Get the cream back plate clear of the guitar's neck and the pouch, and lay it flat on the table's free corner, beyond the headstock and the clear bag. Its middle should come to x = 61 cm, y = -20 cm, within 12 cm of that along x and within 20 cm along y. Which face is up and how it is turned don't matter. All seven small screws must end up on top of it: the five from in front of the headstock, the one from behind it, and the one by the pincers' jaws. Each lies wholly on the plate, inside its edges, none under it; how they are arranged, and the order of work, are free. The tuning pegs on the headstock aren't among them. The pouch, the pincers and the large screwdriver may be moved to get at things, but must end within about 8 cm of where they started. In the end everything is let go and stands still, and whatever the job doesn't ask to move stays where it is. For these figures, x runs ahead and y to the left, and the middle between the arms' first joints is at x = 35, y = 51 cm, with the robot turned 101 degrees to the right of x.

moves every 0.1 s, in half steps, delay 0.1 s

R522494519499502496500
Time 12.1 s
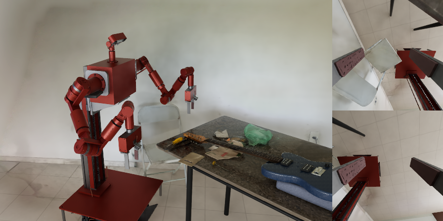C520 R455696582502600499463499407094e413668570 L546693771503600501465502406094e507668789

R544490537498506494500 L502498495
R565486555496508491500 L502498495
R577484563494510489500e568484534
R583482567494510489500e570480538
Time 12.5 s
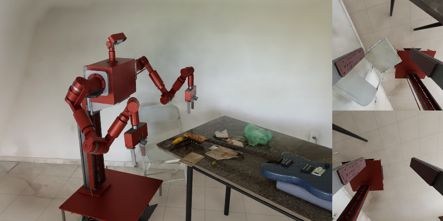C520 R468693592509599494457499410094e423667576 L546693771503600501465502406094e507668789

R583482567496508489500
R583484569495510487500
R583488569493510488500
R583488569494510489500
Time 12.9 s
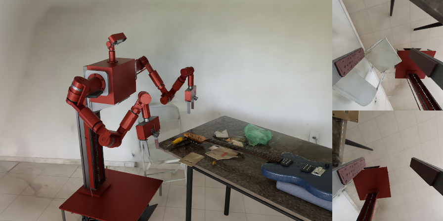C520 R485690607517598489451499413094e436663587 L546693771503600501465501406094e507668789

R583488569494510489500
R584490571496510489500
R582494572496510489500
R582494570493510488500
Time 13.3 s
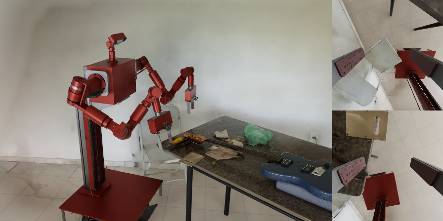C520 R503689621524596483444500417094e447658601 L546693771503600501465501406094e507668789

R582494570493508488500e531480589
R578496567494508489500e527480590
R571500565496510491500
R557500549497508493500
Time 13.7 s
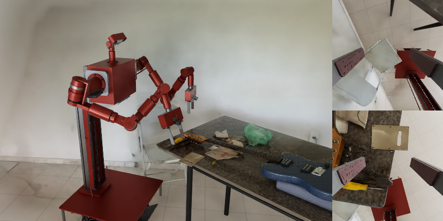C520 R520688635532592477439501421094e453653616 L546693771503600501465501406094e507668789

R542500538496504495500
R520500520
R503500503
hold
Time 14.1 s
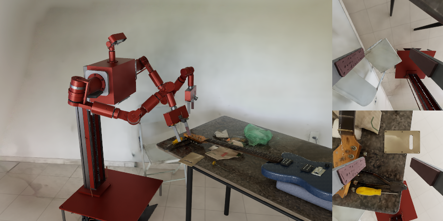C520 R526687641534591475438501422094e455650623 L546693771503600501465501406094e507668789

hold
hold
hold
R501516491505500507460
R503530484509498512460
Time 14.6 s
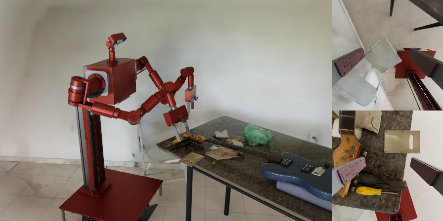C520 R526689640532592476438501422080e455649622 L546693771503600501465501406094e507668789

R502544476514494520460
R501552470519490529460
R502552471522492530467
R504548475521494528485
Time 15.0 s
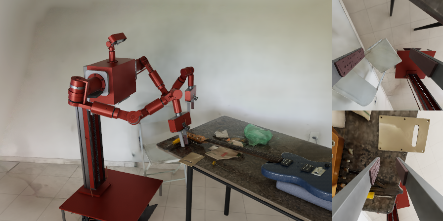C520 R527699633515598489442499419022e456647621 L546693771503600501465501406094e507668789

R501540487513496517495
R496534500505498509500
R499516498
hold
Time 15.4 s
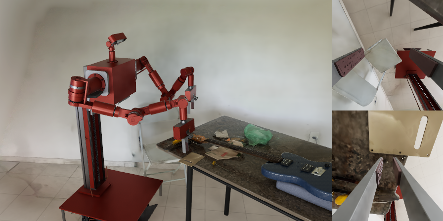C520 R527706631506600495443499418019e457644625 L546693771503600501465501406094e507668789

Re499504492
Re500504489
Re498504490
R500506504
R501512508
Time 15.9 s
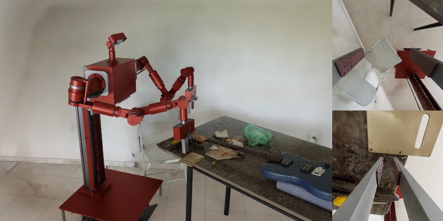C520 R527705631507600495443500418019e457644625 L546693771503600501465501406094e507668789

R501514504
R500514500
R500510500
R500508500
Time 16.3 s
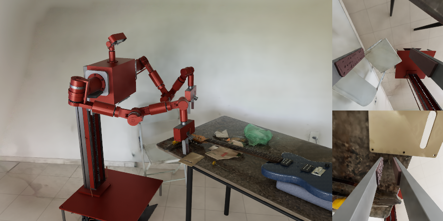C520 R527708632507600495444500417019e457644626 L546693771503600501465501406094e507668789

R500504500500500500482
R500502500500500500482
R500500500500500500495
hold
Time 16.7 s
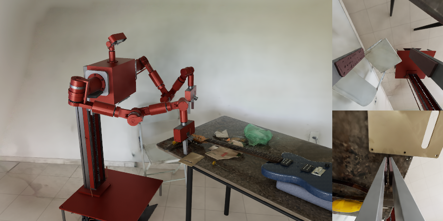C520 R527708632507600495444500417002e457644626 L546693771503600501465501406094e507668789

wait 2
R500488496501506497499
R504474492503512497499
R508474476505526496499
R513480461506540493499
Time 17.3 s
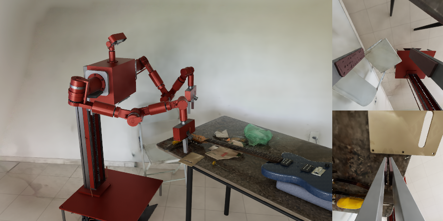C520 R528705630508600496436503424002e457645624 L546693771503600501465501406094e507668789

R517490449507546491499
R518498446509546490499
R514508452508538493499
R513512461507532495499
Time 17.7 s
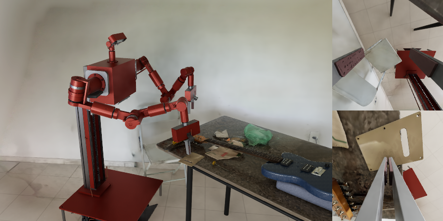C520 R532704620514599498415511448002e456646619 L546693771503600501465501406094e507668789

R508516476503518497499
R504518488
R500512496
hold
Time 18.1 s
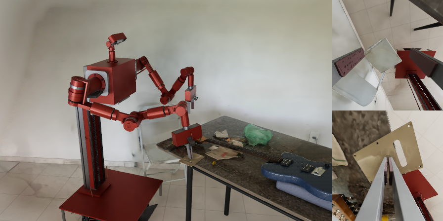C520 R533707616516599498411514456002e456647617 L546693771503600501465501406094e507668789

hold
hold
R500500500500500500514
R500500500500500500511
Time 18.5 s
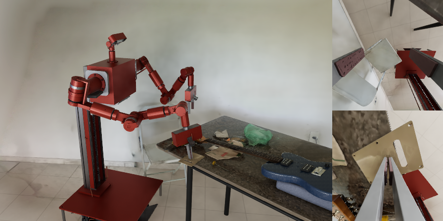C520 R533707616516599499411513456008e456647617 L546693771503600501465501406094e507668789

hold
hold
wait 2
R500482500
R498464501
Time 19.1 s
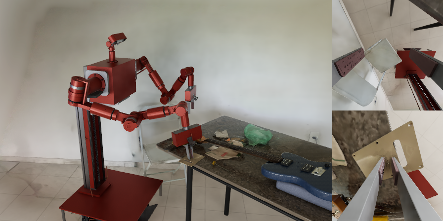C520 R532706616515599499411513456014e456647617 L546693771503600501465501406094e507668789

R483460517501506502500
R468464533501510504500
R448482556502516506500
R436496569503522507500
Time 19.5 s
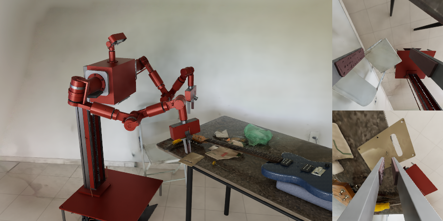C520 R526698622513599498408512463014e454649622 L546693771503600501465501406094e507668789

R426504577503524507500
R422502578501526508500
R421504581501526508500e471536536
R423502580503524507500e473534529
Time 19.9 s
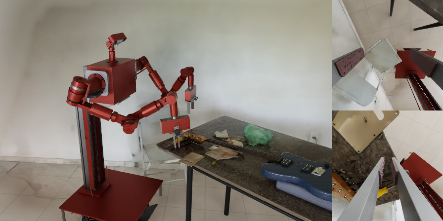C520 R511699639508600498402507482014e449657632 L546693771503600501465501406094e507668789

R422502578503522507500
R423502580503524507500
R430502575502524506500
R435500567502522506500
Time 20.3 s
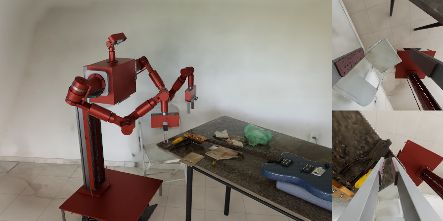C520 R495699655503600499400503501014e443662639 L546693771503600501465501406094e507668789

R449512551501510504500
R463526537
R480530520
R492530507
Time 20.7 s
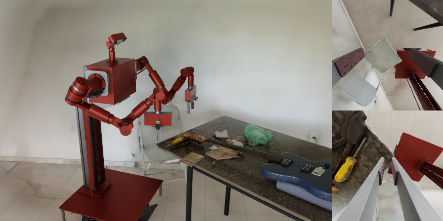C520 R487703664501600500400501505014e439666640 L546693771503600501465501406094e507668789

R498518501e502506478
R498506501e509500478
hold
hold
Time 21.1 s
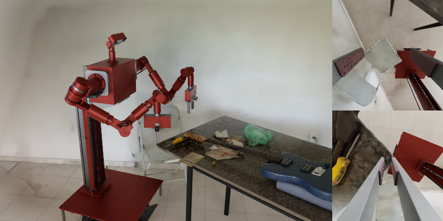C520 R486705664501600500400501505014e439668638 L546693771503600501465501406094e507668789

hold
R504508499
R505516496
R503518497
R500514500e506502476
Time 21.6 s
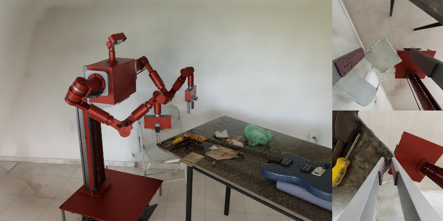C520 R487707664501600500400501506014e439668637 L546693771503600501465501406094e507668789

R500510500e509500473
R501508497
R500504500500500500487
R502502499500500500487
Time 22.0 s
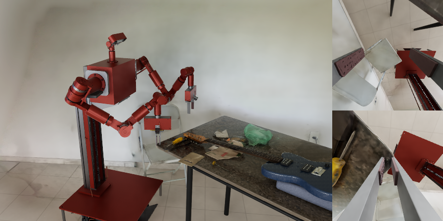C520 R487709664501600501400501505003e439668634 L546693771503600501465501406094e507668789

R502498495
R501496497
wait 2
R500480500
R500462500
R515452488499494498499e532470477
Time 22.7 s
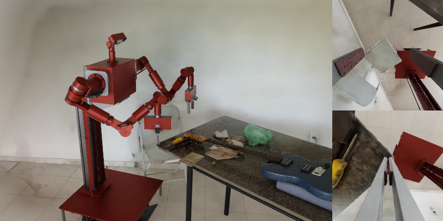C520 R487706663500600500400500505002e441666633 L546693771503600501465501406094e507668789

R528450477499488496499e541464466
R555470452497482493499
R574490436497476493499
R583498426497474493499
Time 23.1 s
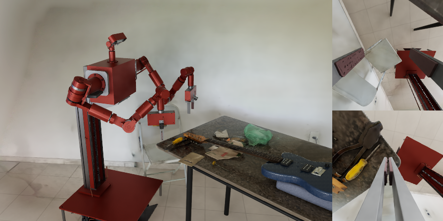C520 R497699655505600499400505491002e448660626 L546693771503600501465501406094e507668789

R585498425496474491499
R587498425496474491499
R587498425496474491499
R587498425496474491499
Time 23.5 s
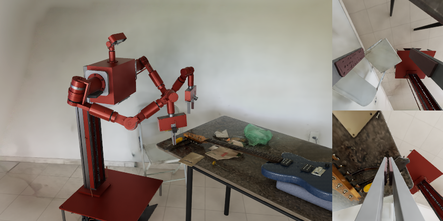C520 R516699639512599498405510471002e453653616 L546693771503600501465501406094e507668789

R587498425496474491499
R579498432499476492499
R571500439499480492499
R547522461499490496499
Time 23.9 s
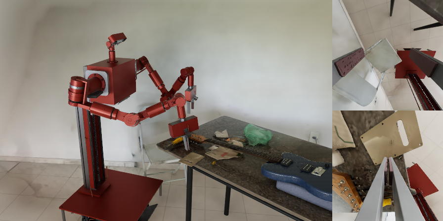C520 R533699623518598498413515453002e456646614 L546693771503600501465501406094e507668789

R526540479
R512538493
R504530499
R500516500
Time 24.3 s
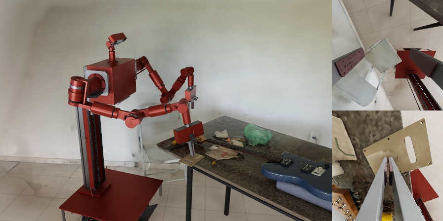C520 R537706620519598498413515453002e457644618 L546693771503600501465501406094e507668789

R500504500
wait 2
R500504500
R500506500
R500504500500500500514
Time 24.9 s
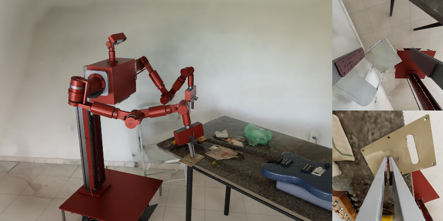C520 R537707621518598498413515453002e457644618 L546693771503600501465501406094e507668789

R500502500500500500511
hold
hold
hold
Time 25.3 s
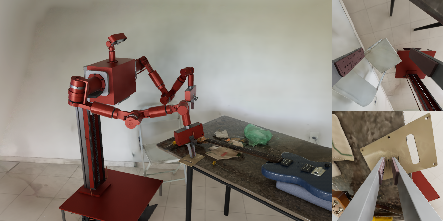C520 R537707621518598498413515453014e457645619 L546693771503600501465501406094e507668789

hold
R497488510498494501500
R494474517496490501500
R490478536492474501500
R485486551485460501500
R479494563484454502500
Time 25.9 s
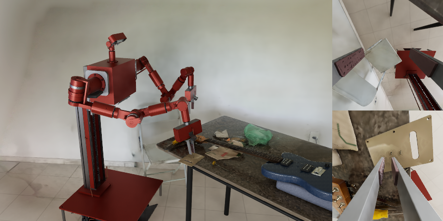C520 R534703627518598495423511437014e457645623 L546693771503600501465501406094e507668789

R478498568482452503500
R480502561484456504500
R484504553486462503500
R488510537494480500500
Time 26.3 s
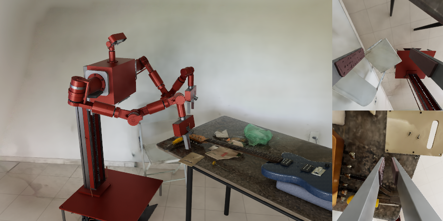C520 R530703641518598489448500415014e455648630 L546693771503600501465501406094e507668789

R492514524
R495510510
hold
hold
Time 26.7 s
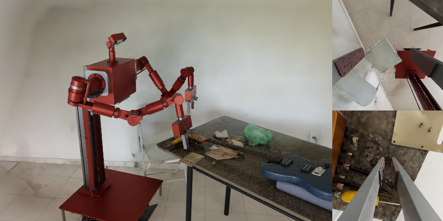C520 R529705643519598490450500413014e454649632 L546693771503600501465501406094e507668789

hold
R501508502
R500516504
R499516503
R500514500
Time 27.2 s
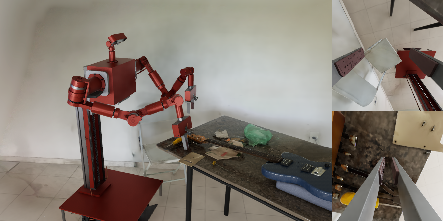C520 R529707644519598490450501413014e453650632 L546693771503600501465501406094e507668789

R502512499
R500508500
R500504500500500500487
R500500500500502500487
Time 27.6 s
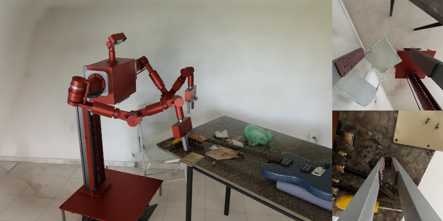C520 R530708644519598490450501413003e453650632 L546693771503600501465501406094e507668789

R498500501
hold
hold
R502484493
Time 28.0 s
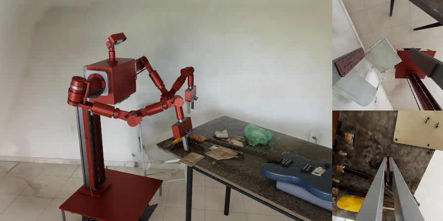C520 R530708644519598489449501414003e453650632 L546693771503600501465501406094e507668789

R503470486
R508474465502498499499
R512482446506498500499
R515492426506500500499
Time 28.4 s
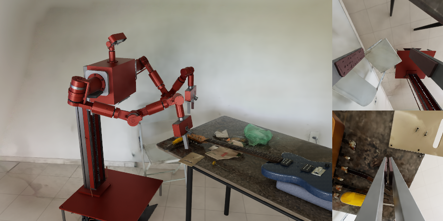C520 R530704637519598491450502413003e454649627 L546693771503600501465501406094e507668789

R517498415506498500499
R518500416508498499499
R516500422508500499499
R512504436
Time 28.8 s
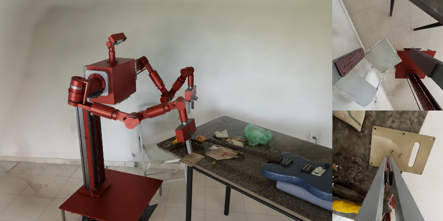C520 R534703621519598497452506413002e455648617 L546693771503600501465501406094e507668789

R511510449504500499499
R508516469
R504520483
R502512493
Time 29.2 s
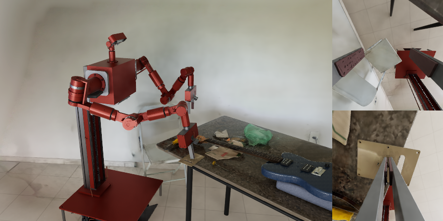C520 R536706613520598498452508413002e456647612 L546693771503600501465501406094e507668789

hold
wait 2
R500502500
R500504500
R500502500500500500514
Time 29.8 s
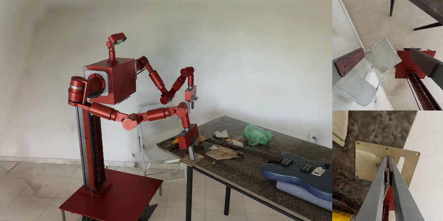C520 R536707613520598498452508413002e455647612 L546693771503600501465501406094e507668789

R500502500500500500511
hold
hold
hold
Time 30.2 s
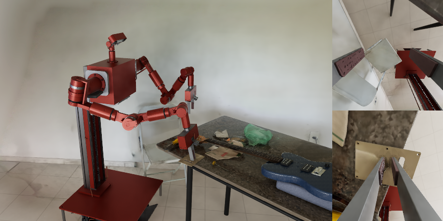C520 R536707613520598498452508413014e455647612 L546693771503600501465501406094e507668789

hold
R497486510
R496474517
R491478540499500503500
R488488558
R482494577500498504500
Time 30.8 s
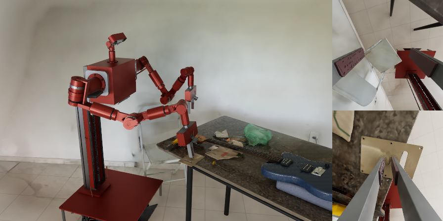C520 R534703620519598498451508413014e456647616 L546693771503600501465501406094e507668789

R479498587
R480500591498498505500
R481500586
R484500570
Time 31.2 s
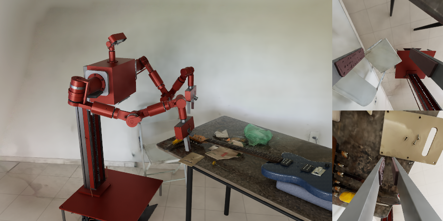C520 R530703638515599497452505413014e456647625 L546693771503600501465501406094e507668789

R486502559499498503500
R490510542
R495514526
R496510512
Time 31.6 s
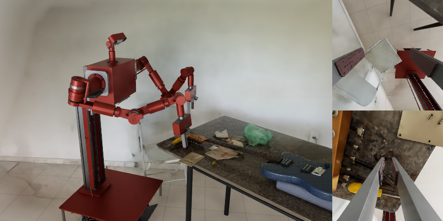C520 R528704648515599497453504412014e455647631 L546693771503600501465501406094e507668789

R499502503
hold
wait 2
R500508500
R502516499
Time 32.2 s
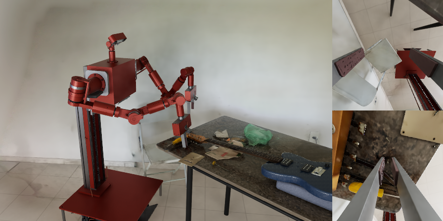C520 R528705648515599497453504412014e455647631 L546693771503600501465501406094e507668789

R502516499
R502512499
R502510499
R500508500
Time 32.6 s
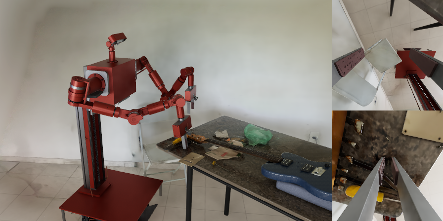C520 R528708648515599497453504412014e455648631 L546693771503600500465501406094e507668789

R500504500500500500487
R500500500500500500487
hold
hold
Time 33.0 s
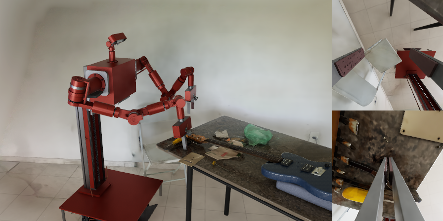C520 R528708647514599496453504412002e455648631 L546693771503600500465501406094e507668789

hold
R505486496
R507472491501498497499
R515474471499488496499
R523482453496482495499
R534490436497478493499
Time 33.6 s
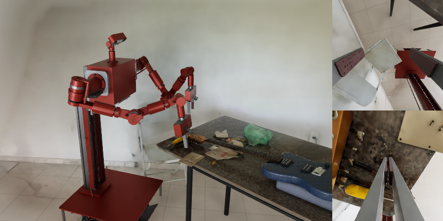C520 R531704643517599497460504409002e456647627 L546693771503600501465501406094e507668789

R538496426496474491499
R537500427496476491499
R533500434497476493499
R527506445498482494499
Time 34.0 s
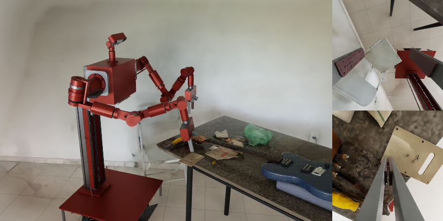C520 R538704628523597499479504402002e456646619 L546693771503600501465501406094e507668789

R523510453499490496499
R514516474
R507518489
R502510495
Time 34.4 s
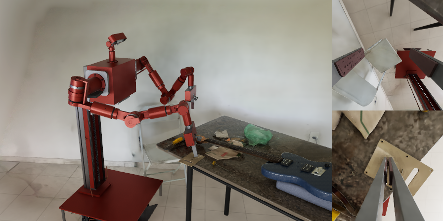C520 R542707621525597499483503402002e457645616 L546693771503600500465501406094e507668789

hold
hold
hold
R501500502500500500514
R500500500500500500511
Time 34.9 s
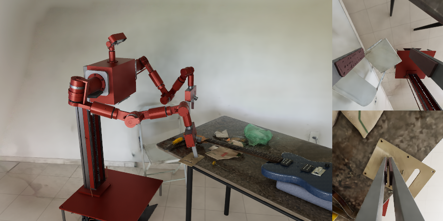C520 R542707621525597499483503402008e457645616 L546693771503600500465501406094e507668789

hold
hold
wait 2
R498488507498496501500
R499476513498494501500
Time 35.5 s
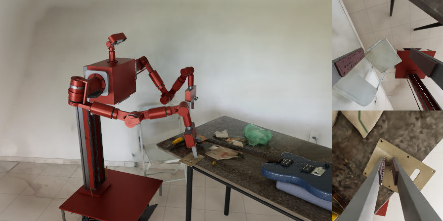C520 R541707621524597498484502401014e457645617 L546693771503600500465501406094e507668789

R496478536498484501500
R494486551498476501500
R492492563498472501500
R489496568497470499500
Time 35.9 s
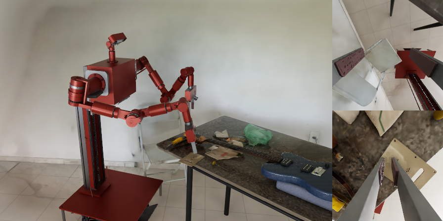C520 R540703630524597501499501400014e457644621 L546693771503600500465501406094e507668789

R491500561497472499500
R492506552498478501500
R494510534498488501500
R496514523
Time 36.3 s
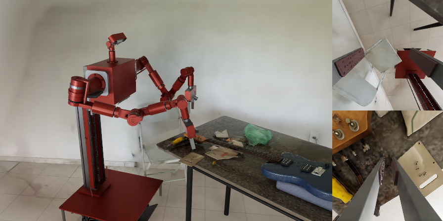C520 R539703642524597503515499401014e456645626 L546693771503600500465501406094e507668789

R500508511
hold
hold
hold
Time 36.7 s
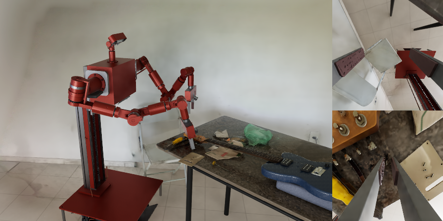C520 R539705643524597503516499401014e456646627 L546693771503600500465501406094e507668789

hold
R499508503
R500516506
R502516506
R501514502
R500510500
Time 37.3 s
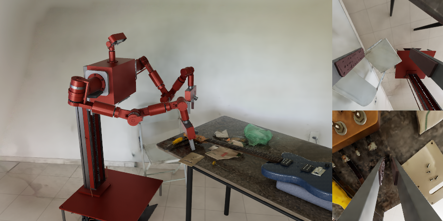C520 R539707644524597503516499401014e456646628 L546693771503600500465501406094e507668789

R500508500
R500504500500500500487
R500500500500500500487
hold
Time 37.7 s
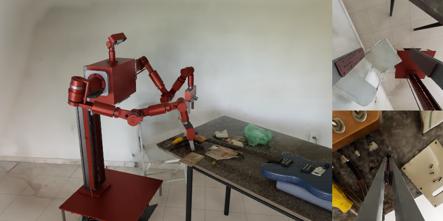C520 R539708644524597503516499401002e456646628 L546693771503600500465501406094e507668789

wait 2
R500486494
R500472489
R500476470
R500482449498500501499
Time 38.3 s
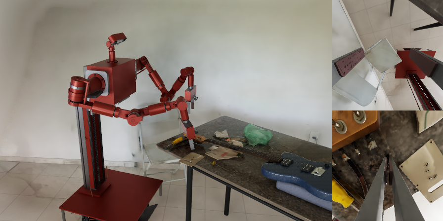C520 R539705642524597503516499401002e456646626 L546693771503600500465501406094e507668789

R499492430496502501499
R500496421496502501499
R499500423496500501499
R499500430496500501499
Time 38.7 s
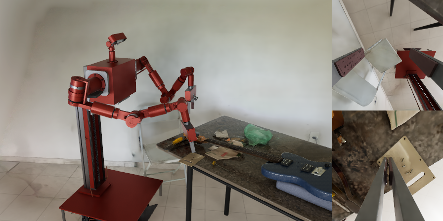C520 R538704626523597500516496401002e456646619 L546693771503600500465501406094e507668789

R500506442
R500510453
R500516470
R499520485
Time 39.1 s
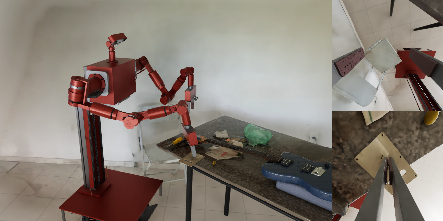C520 R539705615523597499515495401002e456646614 L546693771503600500465501406094e507668789

R500512496
hold
hold
hold
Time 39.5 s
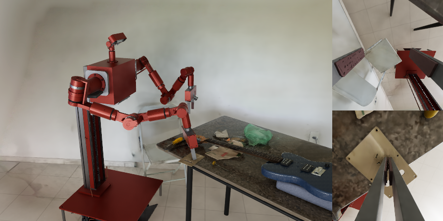C520 R538707615522597499515495401002e456647613 L546693771503600500465501406094e507668789

hold
R500500500498500501514
R500500500498500501511
hold
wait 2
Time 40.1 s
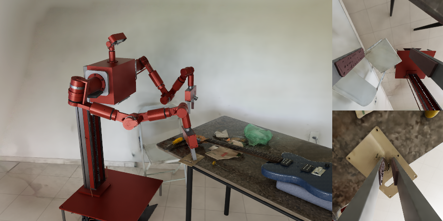C520 R538708615522598499515495401014e456647613 L546693771503600500465501406094e507668789

hold
R500504500
R500510500
R503508497
R508502493
R508500493
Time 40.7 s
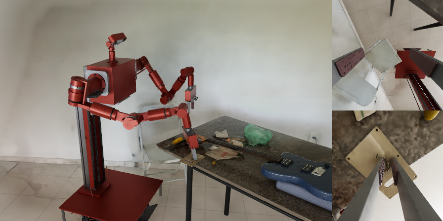C520 R540708615523597499515495401014e456646613 L546693771503600500465501406094e507668789

R506502493
R506502493
R506500493
R505502496
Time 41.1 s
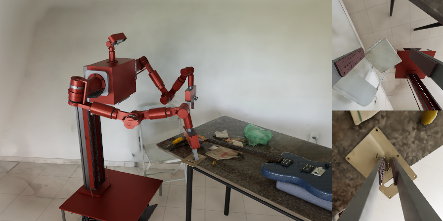C520 R541708614523597499515495401014e457644615 L546693771503600500465501406094e507668789

R503502497
R503500497
R503502497
R501492497
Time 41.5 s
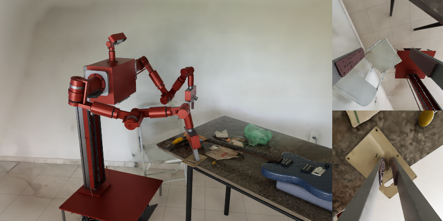C520 R542708613523597499515495401014e458642617 L546693771503600500465501406094e507668789

R500482500
R501486502
R501496502
Re499504492
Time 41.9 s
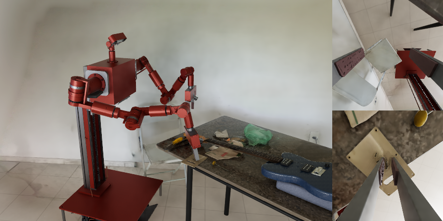C520 R542706612523597498515495401014e458641619 L546693771503600500465501406094e507668789

Re498506490
Re498506490
Re498506490
R493490505499488498500
R485480510499476498500
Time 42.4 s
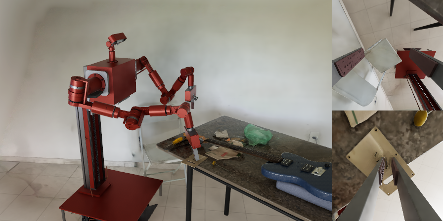C520 R541705612523597499519494402014e458642620 L546693771503600500465501406094e507668789

R476488515499460503500
R474494516498448505500
R473496514496446508500
R471498515496446508500
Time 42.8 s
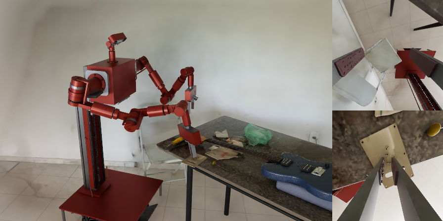C520 R536703616519598504552494415014e456644621 L546693771503600500465501406094e507668789

R471500515498444505500e499506481
R471500515498444505500e499506481
R472500511496446506500
R473500514498446505500
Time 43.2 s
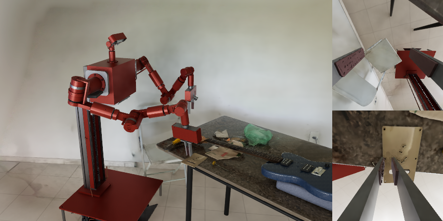C520 R530703619512599509583495444014e456645618 L546693771503600500465501406094e507668789

R471502515498444505500
R471504515496444506500
R477510513498466507500
R480514510500488506500
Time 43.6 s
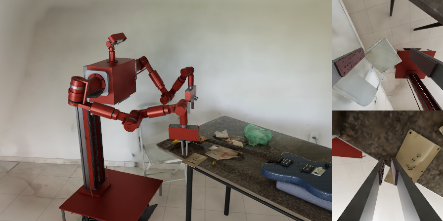C520 R525704622505599510597498477014e456645618 L546693771503600500465501406094e507668789

R489508504
R496502501
hold
hold
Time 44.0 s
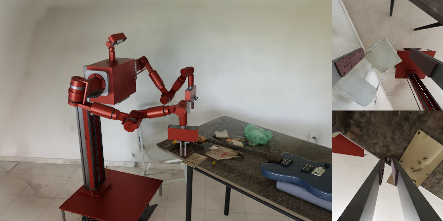C520 R523705622503599510598499478014e456646618 L546693771503600500465501406094e507668789

R500508504
R499514509
R500514506
R501514504
R501510502
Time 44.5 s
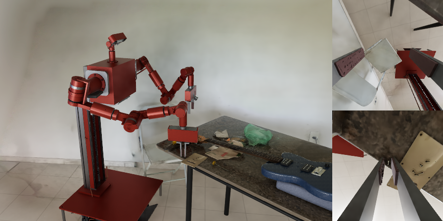C520 R523708623503599510598499479014e456646619 L546693771503600500465501406094e507668789

R500508500
R500504500500500500487
R500500500500502500487
hold
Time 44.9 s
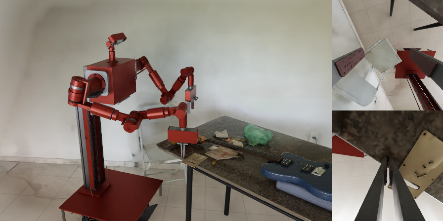C520 R523709624503599510598499478002e456647619 L546693771503600500465501406094e507668789

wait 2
R508484499499504496499
R516468498497510493499
R540474500494518485499
R562484500492526479499
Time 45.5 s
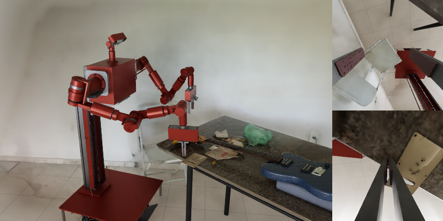C520 R528705623510599507595493471002e456647620 L546693771503600500465501406094e507668789

R565498501492526479499
R558506502493524481499
R537514501496514489499e503498497
R518520502e504494488
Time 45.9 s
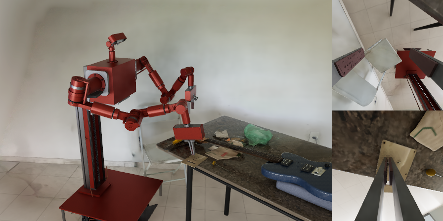C520 R539706625523597500588479457002e456646623 L546693771503600500465501406094e507668789

R506512498
hold
hold
hold
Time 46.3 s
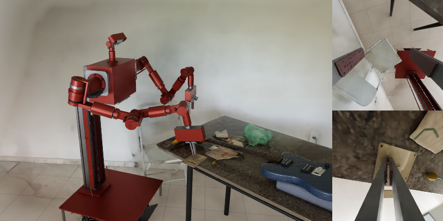C520 R540707624523597500588479457002e456645622 L546693771503600500465501406094e507668789

R500500500500500500514
R500500500500500500511
hold
hold
hold
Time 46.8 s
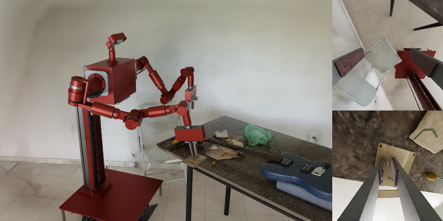C520 R540707624523597500588479457014e456646621 L546693771503600500465501406094e507668789

hold
R497490493504504500500
R492478484511506500500
R490482474520512501540
R488490468526514501540
R487496464529516502540
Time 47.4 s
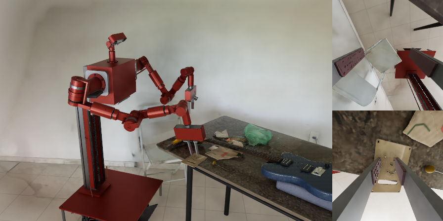C520 R538704619523597511584486448048e456646616 L546693771503600500465501406094e507668789

R487498464529516502540
R487500464526514501531
R486502463524514502513
R489510470513508501500
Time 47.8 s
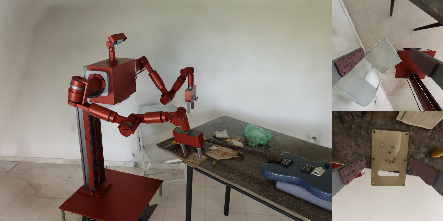C520 R536703612524593527578498437094e454648608 L546693771503600500465501406094e507668789

R492518478
R496512489
R499504496
hold
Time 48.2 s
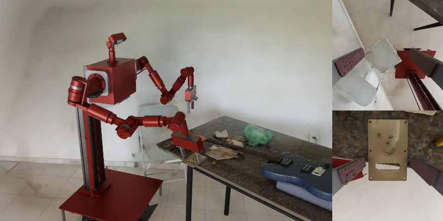C520 R534706609524593528577499437094e452650605 L546693771503600500465501406094e507668789

hold
R497502503498500494500
R494506507495500491500
R494512507496498495500
R499512503
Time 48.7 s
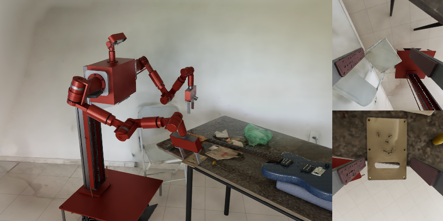C520 R533707610527593526577495437094e451653607 L546693771503600500465501406094e507668789

R502506499
R505502496
R505500496
R505500496
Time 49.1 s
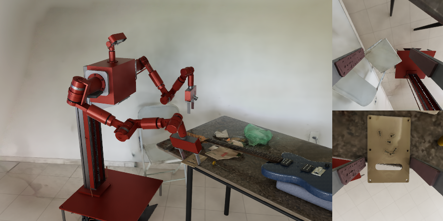C520 R534708610527593526578495437094e451652607 L546693771503600500465501406094e507668789

R504504499504500505500
R502506499508500510500
R500502500504500505500
hold
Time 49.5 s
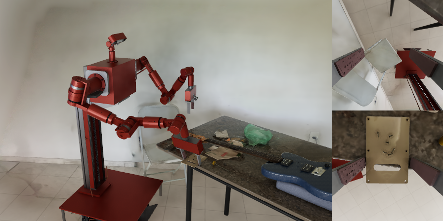C520 R535708609524592530578500437094e453649605 L546693771503600500465501406094e507668789

hold
hold
hold
R501500497500500500484
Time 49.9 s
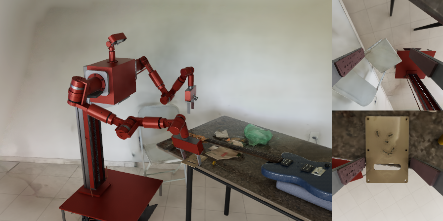C520 R535708609524592529578499437094e453649604 L546693771503600500465501406094e507668789

R500500500501500502484
R500500500500500500489
R500500500500500500490
R500502500500500500490
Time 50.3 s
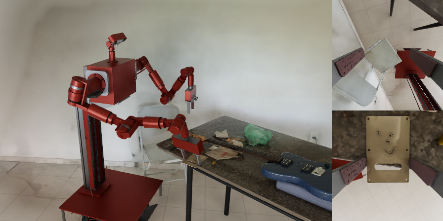C520 R535708609524593529578499437089e453649604 L546693771503600500465501406094e507668789

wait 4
R500492500
R500486500
R498482505
R495480510
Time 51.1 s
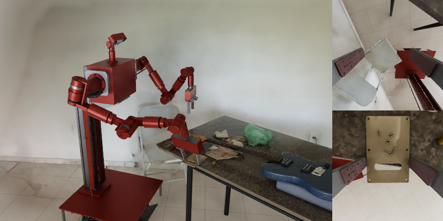C520 R534707609524593529577500437089e453649605 L546693771503600500465501406094e507668789

R493478522
R492476529
R487476539
R485474544
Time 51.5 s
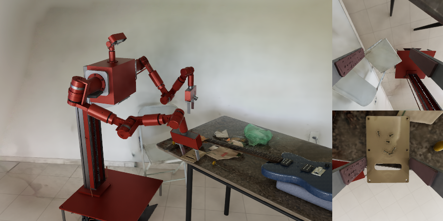C520 R533701614524593529577499437089e452650609 L546693771503600500465501406094e507668789

R481470552
R481466556
R479466563500502500490 Le504498511
R477466569500504500490 Le503498514
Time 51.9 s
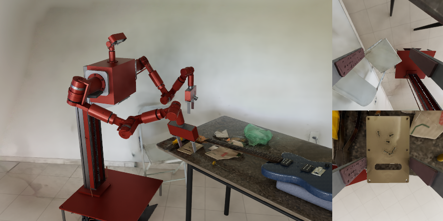C520 R529694626525593529577500436089e451653617 L546693771503600500464501407094e507668789

R474474574500504500490
R473482576500504500490e488520530
R474492578501506502490e486522525
R474500578
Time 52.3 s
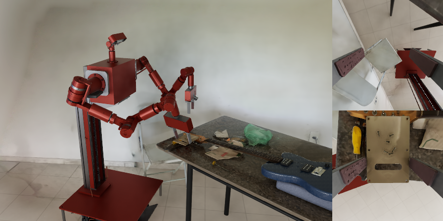C520 R523690642525593528574500433089e449657626 L546693771503600501464502407094e507668789

R474502578500504500490 L496502482500490500500
R472500579500506500490 L492504467500480500500
R472500579e483518523 L486506452499474498500
R472500579500504500490e485516512 L486506445499470498500
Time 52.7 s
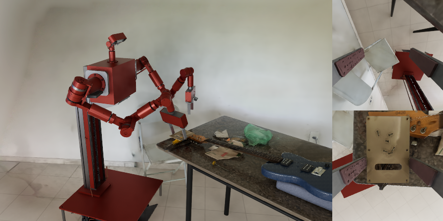C520 R518690659526593528572501430089e446660634 L545693765504600501477502403094e506668784

R473502576499504498490 L484508434499464498500e484502451
R473500576500506500490 L481510426499460498500
R472500579 L481510420499458498500
R472500579500504500490e499504498 L479510416500454500500
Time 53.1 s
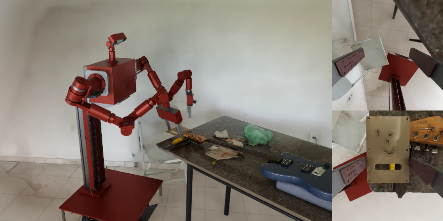C520 R512690675527593526569501427089e443662639 L541695750505600502507502400094e501668773

R474508574 L479510416500454500500
R477514569499502498490 L479510416499454498500e479490450
R483532547 L479510414499454498500e482488458
R491550527 L477510417499454498500
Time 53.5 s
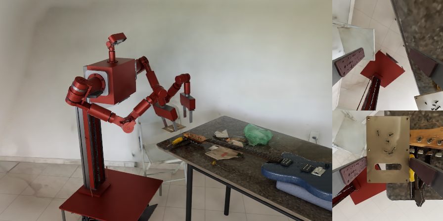C520 R507693689528592526567500426089e442664638 L537698733505600504542501409094e496666760

R494554513e491520476 L473510416501454497500
R497550503e497516463 L469510418501454497500
R500542496 L464510426499472498500
R501534497 L461510436500490500500
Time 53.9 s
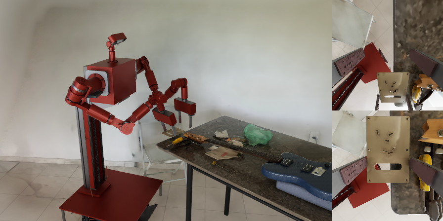C520 R507703690529592526567500426089e440667635 L530700715505600505567500426094e492663752

R500526500 L460512449
R500520500e505500479 L461512459
R500510500e512496474 L465516468
L471520474
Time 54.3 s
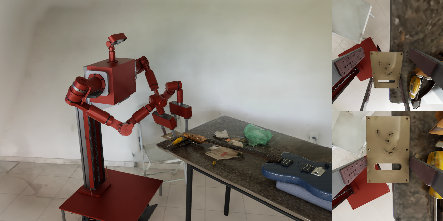C520 R506708690528592526567500426089e439669633 L523702706506600505569500427094e494662752

L484520485e511502513
L491520493e518502519
L498514501
Re507496489 L500504500
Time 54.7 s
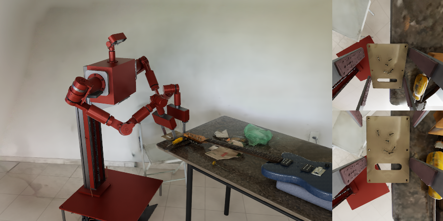C520 R506708690528592526567500426089e440668632 L520706704505600506568501427094e495662753

Re507496489
hold
hold
hold
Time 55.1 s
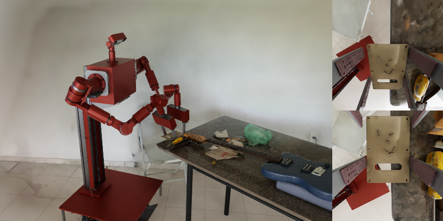C520 R506708690528592526567500426089e441668631 L520706704505600506568501427094e495663754

L498502501493500494500
L497502499485500489500
L498508501491500493500
L498512501e524498523
L502506499e533488520
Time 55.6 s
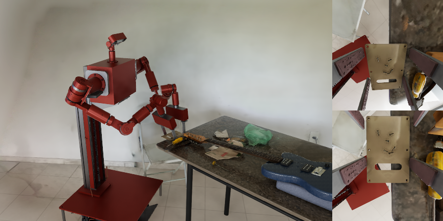C520 R506708690528592526567500426089e441668630 L519708703510600499568493427094e495666757

L506500500
L506500498
L503500497
L501502497504500505500e519482499
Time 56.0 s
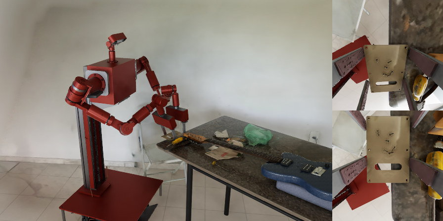C520 R506708690528592526567500426089e441668630 L521708703511599500568493427094e499664759

L499506498510500509500e525470493
L503502501506500504500
hold
hold
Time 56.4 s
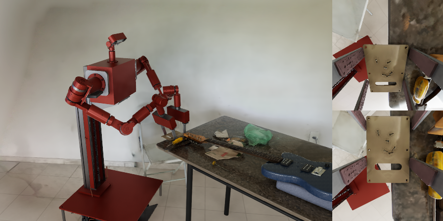C520 R507708690528592526567500426089e441668630 L521708703507600503568498427094e501661758

hold
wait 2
L500502500503500501500
L500502500503500501483
L499500498500500500483
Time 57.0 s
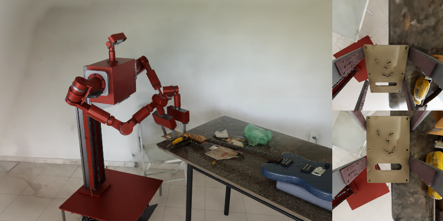C520 R507708690529592526567500426089e441668630 L521709703507600504569499427089e501661758

L500500500500500500489
L500500500500500500489
L500500500500500500489
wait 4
R500500500500500500514
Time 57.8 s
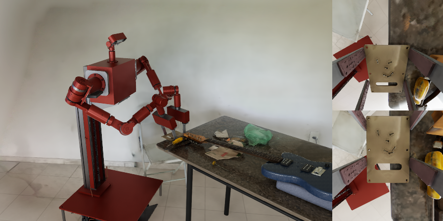C520 R507708690529592526567500426089e441668630 L521709703507600504569499427089e501661758

R500500500500500500506
hold
hold
hold
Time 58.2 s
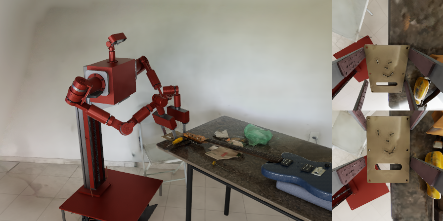C520 R507708690529592526567500426094e441668630 L521709703507600504569498427089e501661758

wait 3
R496492500
R493486498
R484476497
R474468495
R459460488e506498476 L503492501e517486506
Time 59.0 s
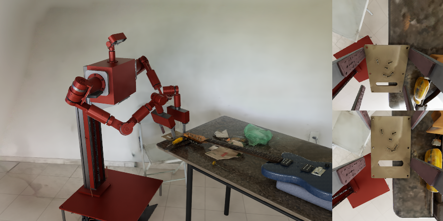C520 R503703690528593526567500426094e441668629 L521709703507600504568499427089e502660758

R447456479e506498470 L503484503e521482505
R441464469 L515480511
R436470466 L520480518
R433478463 L529488527
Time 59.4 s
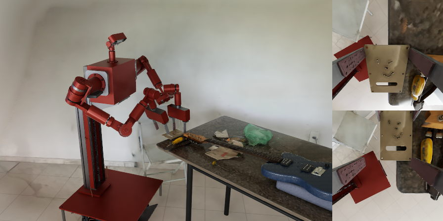C520 R491695684528592526567500426094e440669624 L523705705507600504569498427089e505658761

R432480461 L535494532
R433480463 L543498540
R435482464e491508471 L547500545
R446486471e497502474 L554500548
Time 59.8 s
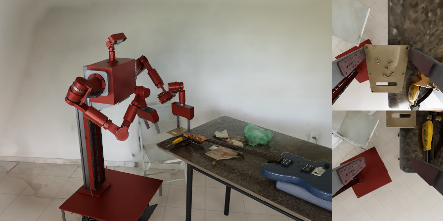C520 R476691677528592526567501426094e437672620 L531704713506600504569499427089e509657767

R459488475 L559500549e534484545
R478494487 L566500546e533478543
R494498496 L572500544
L572498539
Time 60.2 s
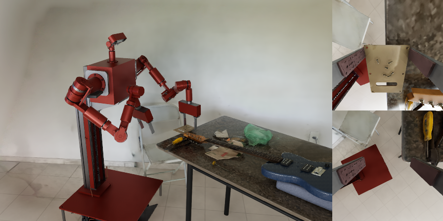C520 R471689673528592526567500426094e437672617 L545704722507600504568498427089e515654775

Re508494486 L572498537
Re507492485 L572500537
L572500537
L573498537
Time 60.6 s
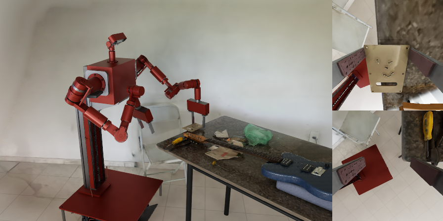C520 R471689673528592526567500426094e438672616 L560705730506600504568499427089e520648780

L573498537500498500490
L569498536
L566498533
L561498531
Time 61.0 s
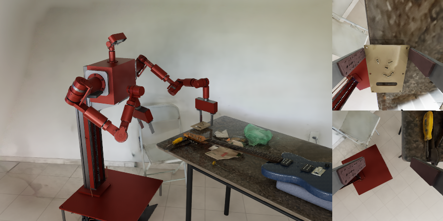C520 R471689673528592526567500426094e438672616 L575705738506600504569499427089e524641781

L555498527
Re505494490 L547500523e505468479
Re507494489 L542502521
L530510512
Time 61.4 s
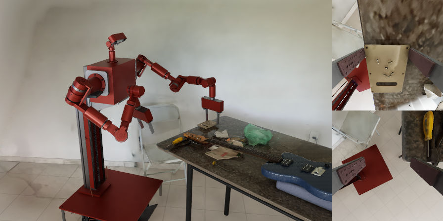C520 R471689673528592526567500426094e438671615 L585705744506600504569499428089e526635779

L525514510
L513514506
L505512502
L502508499
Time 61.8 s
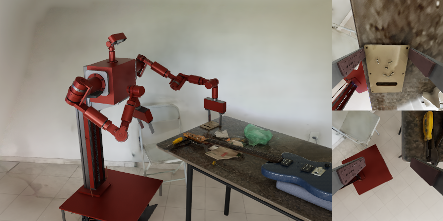C520 R471689673528592526567500426094e438671615 L588708745506600504569499428089e526631777

hold
L500500500500498500514
L500500500500498500505
hold
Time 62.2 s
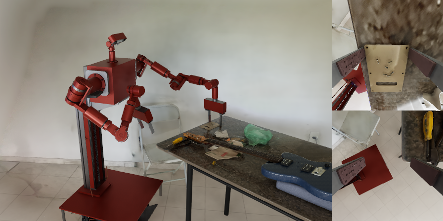C520 R471689673528592526567500426094e438671615 L589708745506600504569498428093e526631776

hold
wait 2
L500486500
L500472500
L500480500
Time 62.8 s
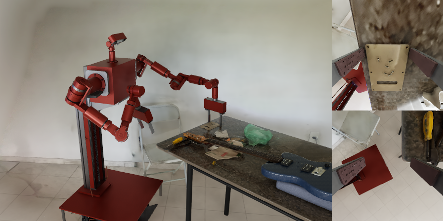C520 R471689673528592526567500426094e438671615 L588706745506600504569499428093e526631776

L500494500
hold
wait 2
L490486480501512497500
L481470460500524494500
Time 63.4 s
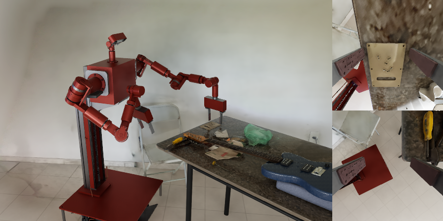C520 R471689673528592526567500426094e438671615 L588703744507600504567498426093e526631777

L468466437500540489500
L459468426501552487500
L457478418501556487500
L455488414501556485500
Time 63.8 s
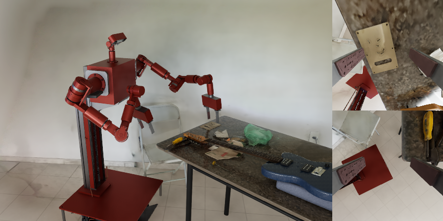C520 R471689673528592526567500426094e438671615 L581696728517599500537494407093e524637776

L454492411501556485500e480534475
L454494411501556485500e479528472
L453494409501558485500
L454492411501558485500
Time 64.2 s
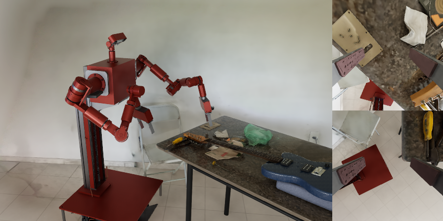C520 R471689673528592526567500426094e438671615 L571695709527596492495493400093e521642772

L455492414501554485500
L457492418501552487500
L467494433502542489500
L474496448501532491500e482512475
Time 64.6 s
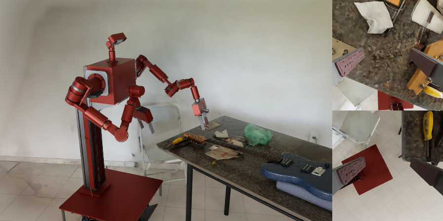C520 R471689673528592526567500426094e438671615 L562694692531593482458496409093e519643767

L486498473500516496500e485514482
L495500491
hold
hold
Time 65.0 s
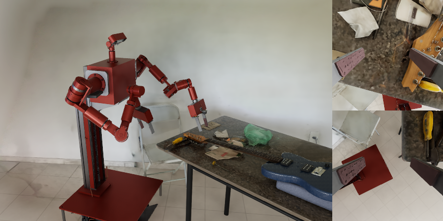C520 R471689673528592526567500426094e438671615 L560693688531593479451497413093e517644765

hold
L497506499502516499460
L493514494504532500460
L496518495509544501460
L496516495509552501460
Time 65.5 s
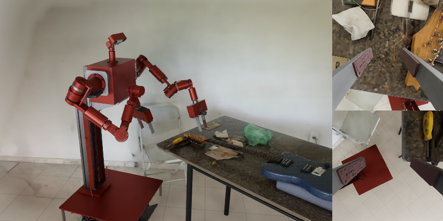C520 R471689673528592526567500426094e438671615 L559696688526594477433500425047e518643766

L496512495509554501467e501494497
L494512496511552500485e498492488
L493514494509552501495
L495514493509554501500
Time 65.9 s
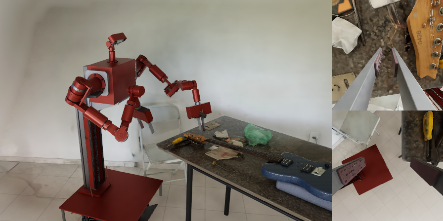C520 R471689673528592526567500426094e438671615 L558699687516596475409504458016e519640765

L496512495509552501500
L495512493509552501500
L496512495511552500500
L496512495511552500500e484464452
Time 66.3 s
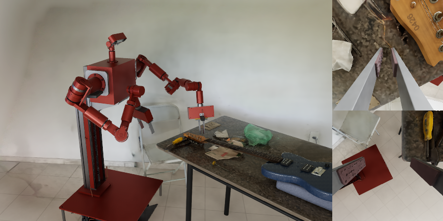C520 R471689673528592526567500426094e438671615 L557702686505598479400505498016e519634760

L495514493507540502500e483474459
L493516494503526501500
L497508497502512499500
hold
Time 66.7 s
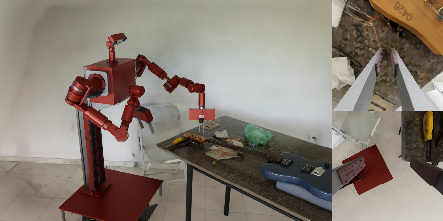C520 R471689673528592526567500426094e438671615 L556705686501598482402504520016e516630754

hold
hold
hold
L502506495
L503512490
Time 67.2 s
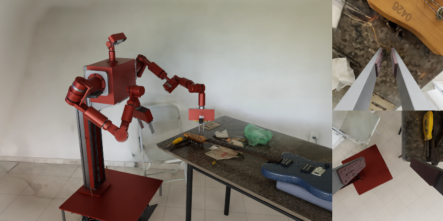C520 R471689673528592526567500426094e438671615 L557706685501598482402504519016e516630753

L500514494
L499512496
L500510500
L500508500
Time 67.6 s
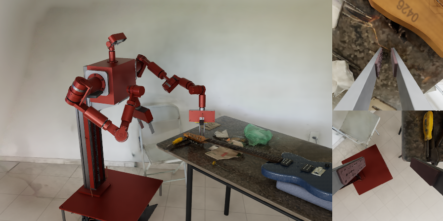C520 R471689673528592526567500426094e438671615 L557707684501598482402505520016e515628751

L500504500501500502484
L500500500501500502484
Le501504504
Le503508507
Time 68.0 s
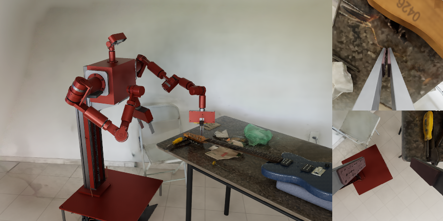C520 R471689673528592526567500426094e438671615 L557708684500598482402504519002e514627750

Le505506507
L502484506e510504515
L505466509e517502523
L521470533502500499498
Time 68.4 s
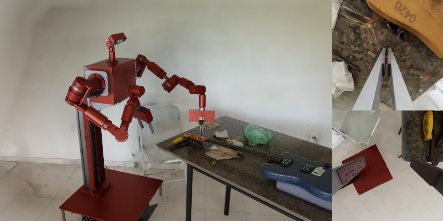C520 R471689673528592526567500426094e438671615 L557705685500598482402504520002e516628752

L533478554504500499498e526508541
L546490577507498497498
L551498585509498496498
L557500594509500496498
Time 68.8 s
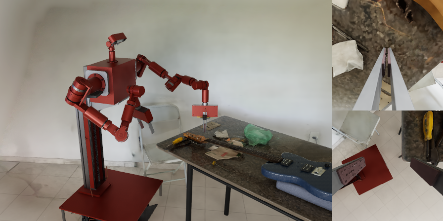C520 R471689673528592526567500426094e438671615 L566702699502599486402505519002e520628761

L558500598509500496498
L559500600509498496498
L558500598509498496498
L553500589510498498498
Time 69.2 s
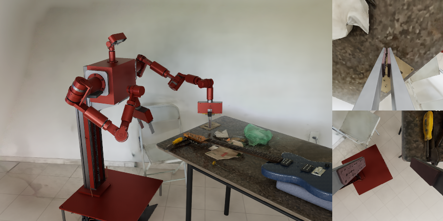C520 R471689673528592526567500426094e438671615 L577703720504600493402506520002e525628770

L547500581508498499498
L538506563e504500516
L532516550502500499498e502508510
L517524528
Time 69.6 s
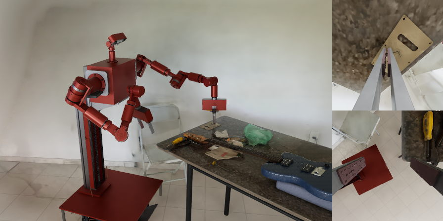C520 R471689673528592526567500426094e438671615 L586704734505600498402505520002e526626773

L506524511
L501514504
L501506502
hold
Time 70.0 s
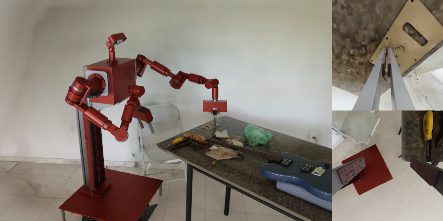C520 R471689673528592526567500426094e438671615 L587707736505600498402505520002e526627773

hold
L500498500500500500514
L500498500500500500510
hold
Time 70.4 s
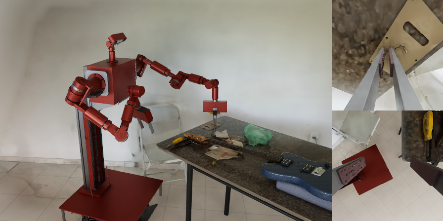C520 R471689673528592526567500426094e438671615 L587708736505600498402505520013e526627773

hold
hold
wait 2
L500486500
L499472503
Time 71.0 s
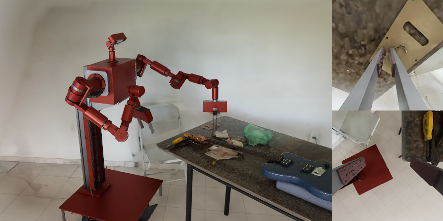C520 R471689673528592526567500426094e438671615 L586707736505600498402505520012e526627774

L501462508499500498540
L502460512500500500540
L504462518500500500540e504492511
L505462519500500500540
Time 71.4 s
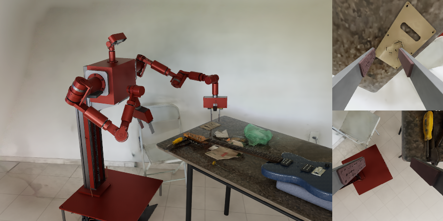C520 R471689673528592526567500426094e438671615 L587698737505600497402505520062e528626777

L506466521500500500531
L504470522500500500513
L502484512
L501496504
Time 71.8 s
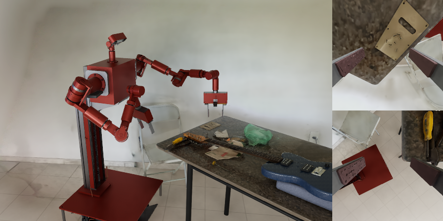C520 R471689673528592526567500426094e438671615 L588693742505600498402505520093e528625780

hold
hold
hold
hold
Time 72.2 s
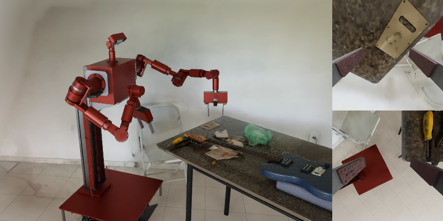C520 R471689673528592526567500426094e438671615 L588692742505600498402505520093e528624780

hold
hold
hold
hold
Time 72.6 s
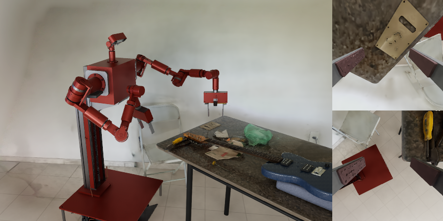C520 R471689673528592526567500426094e438671615 L588692742505600498402505520093e528624780

hold
hold
hold
hold
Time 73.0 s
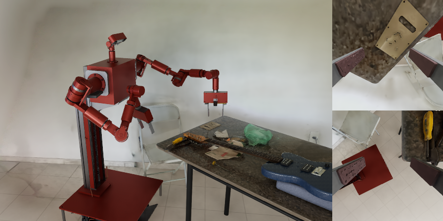C520 R471689673528592526567500426094e438671615 L588692742505600498402505520093e528624780

done
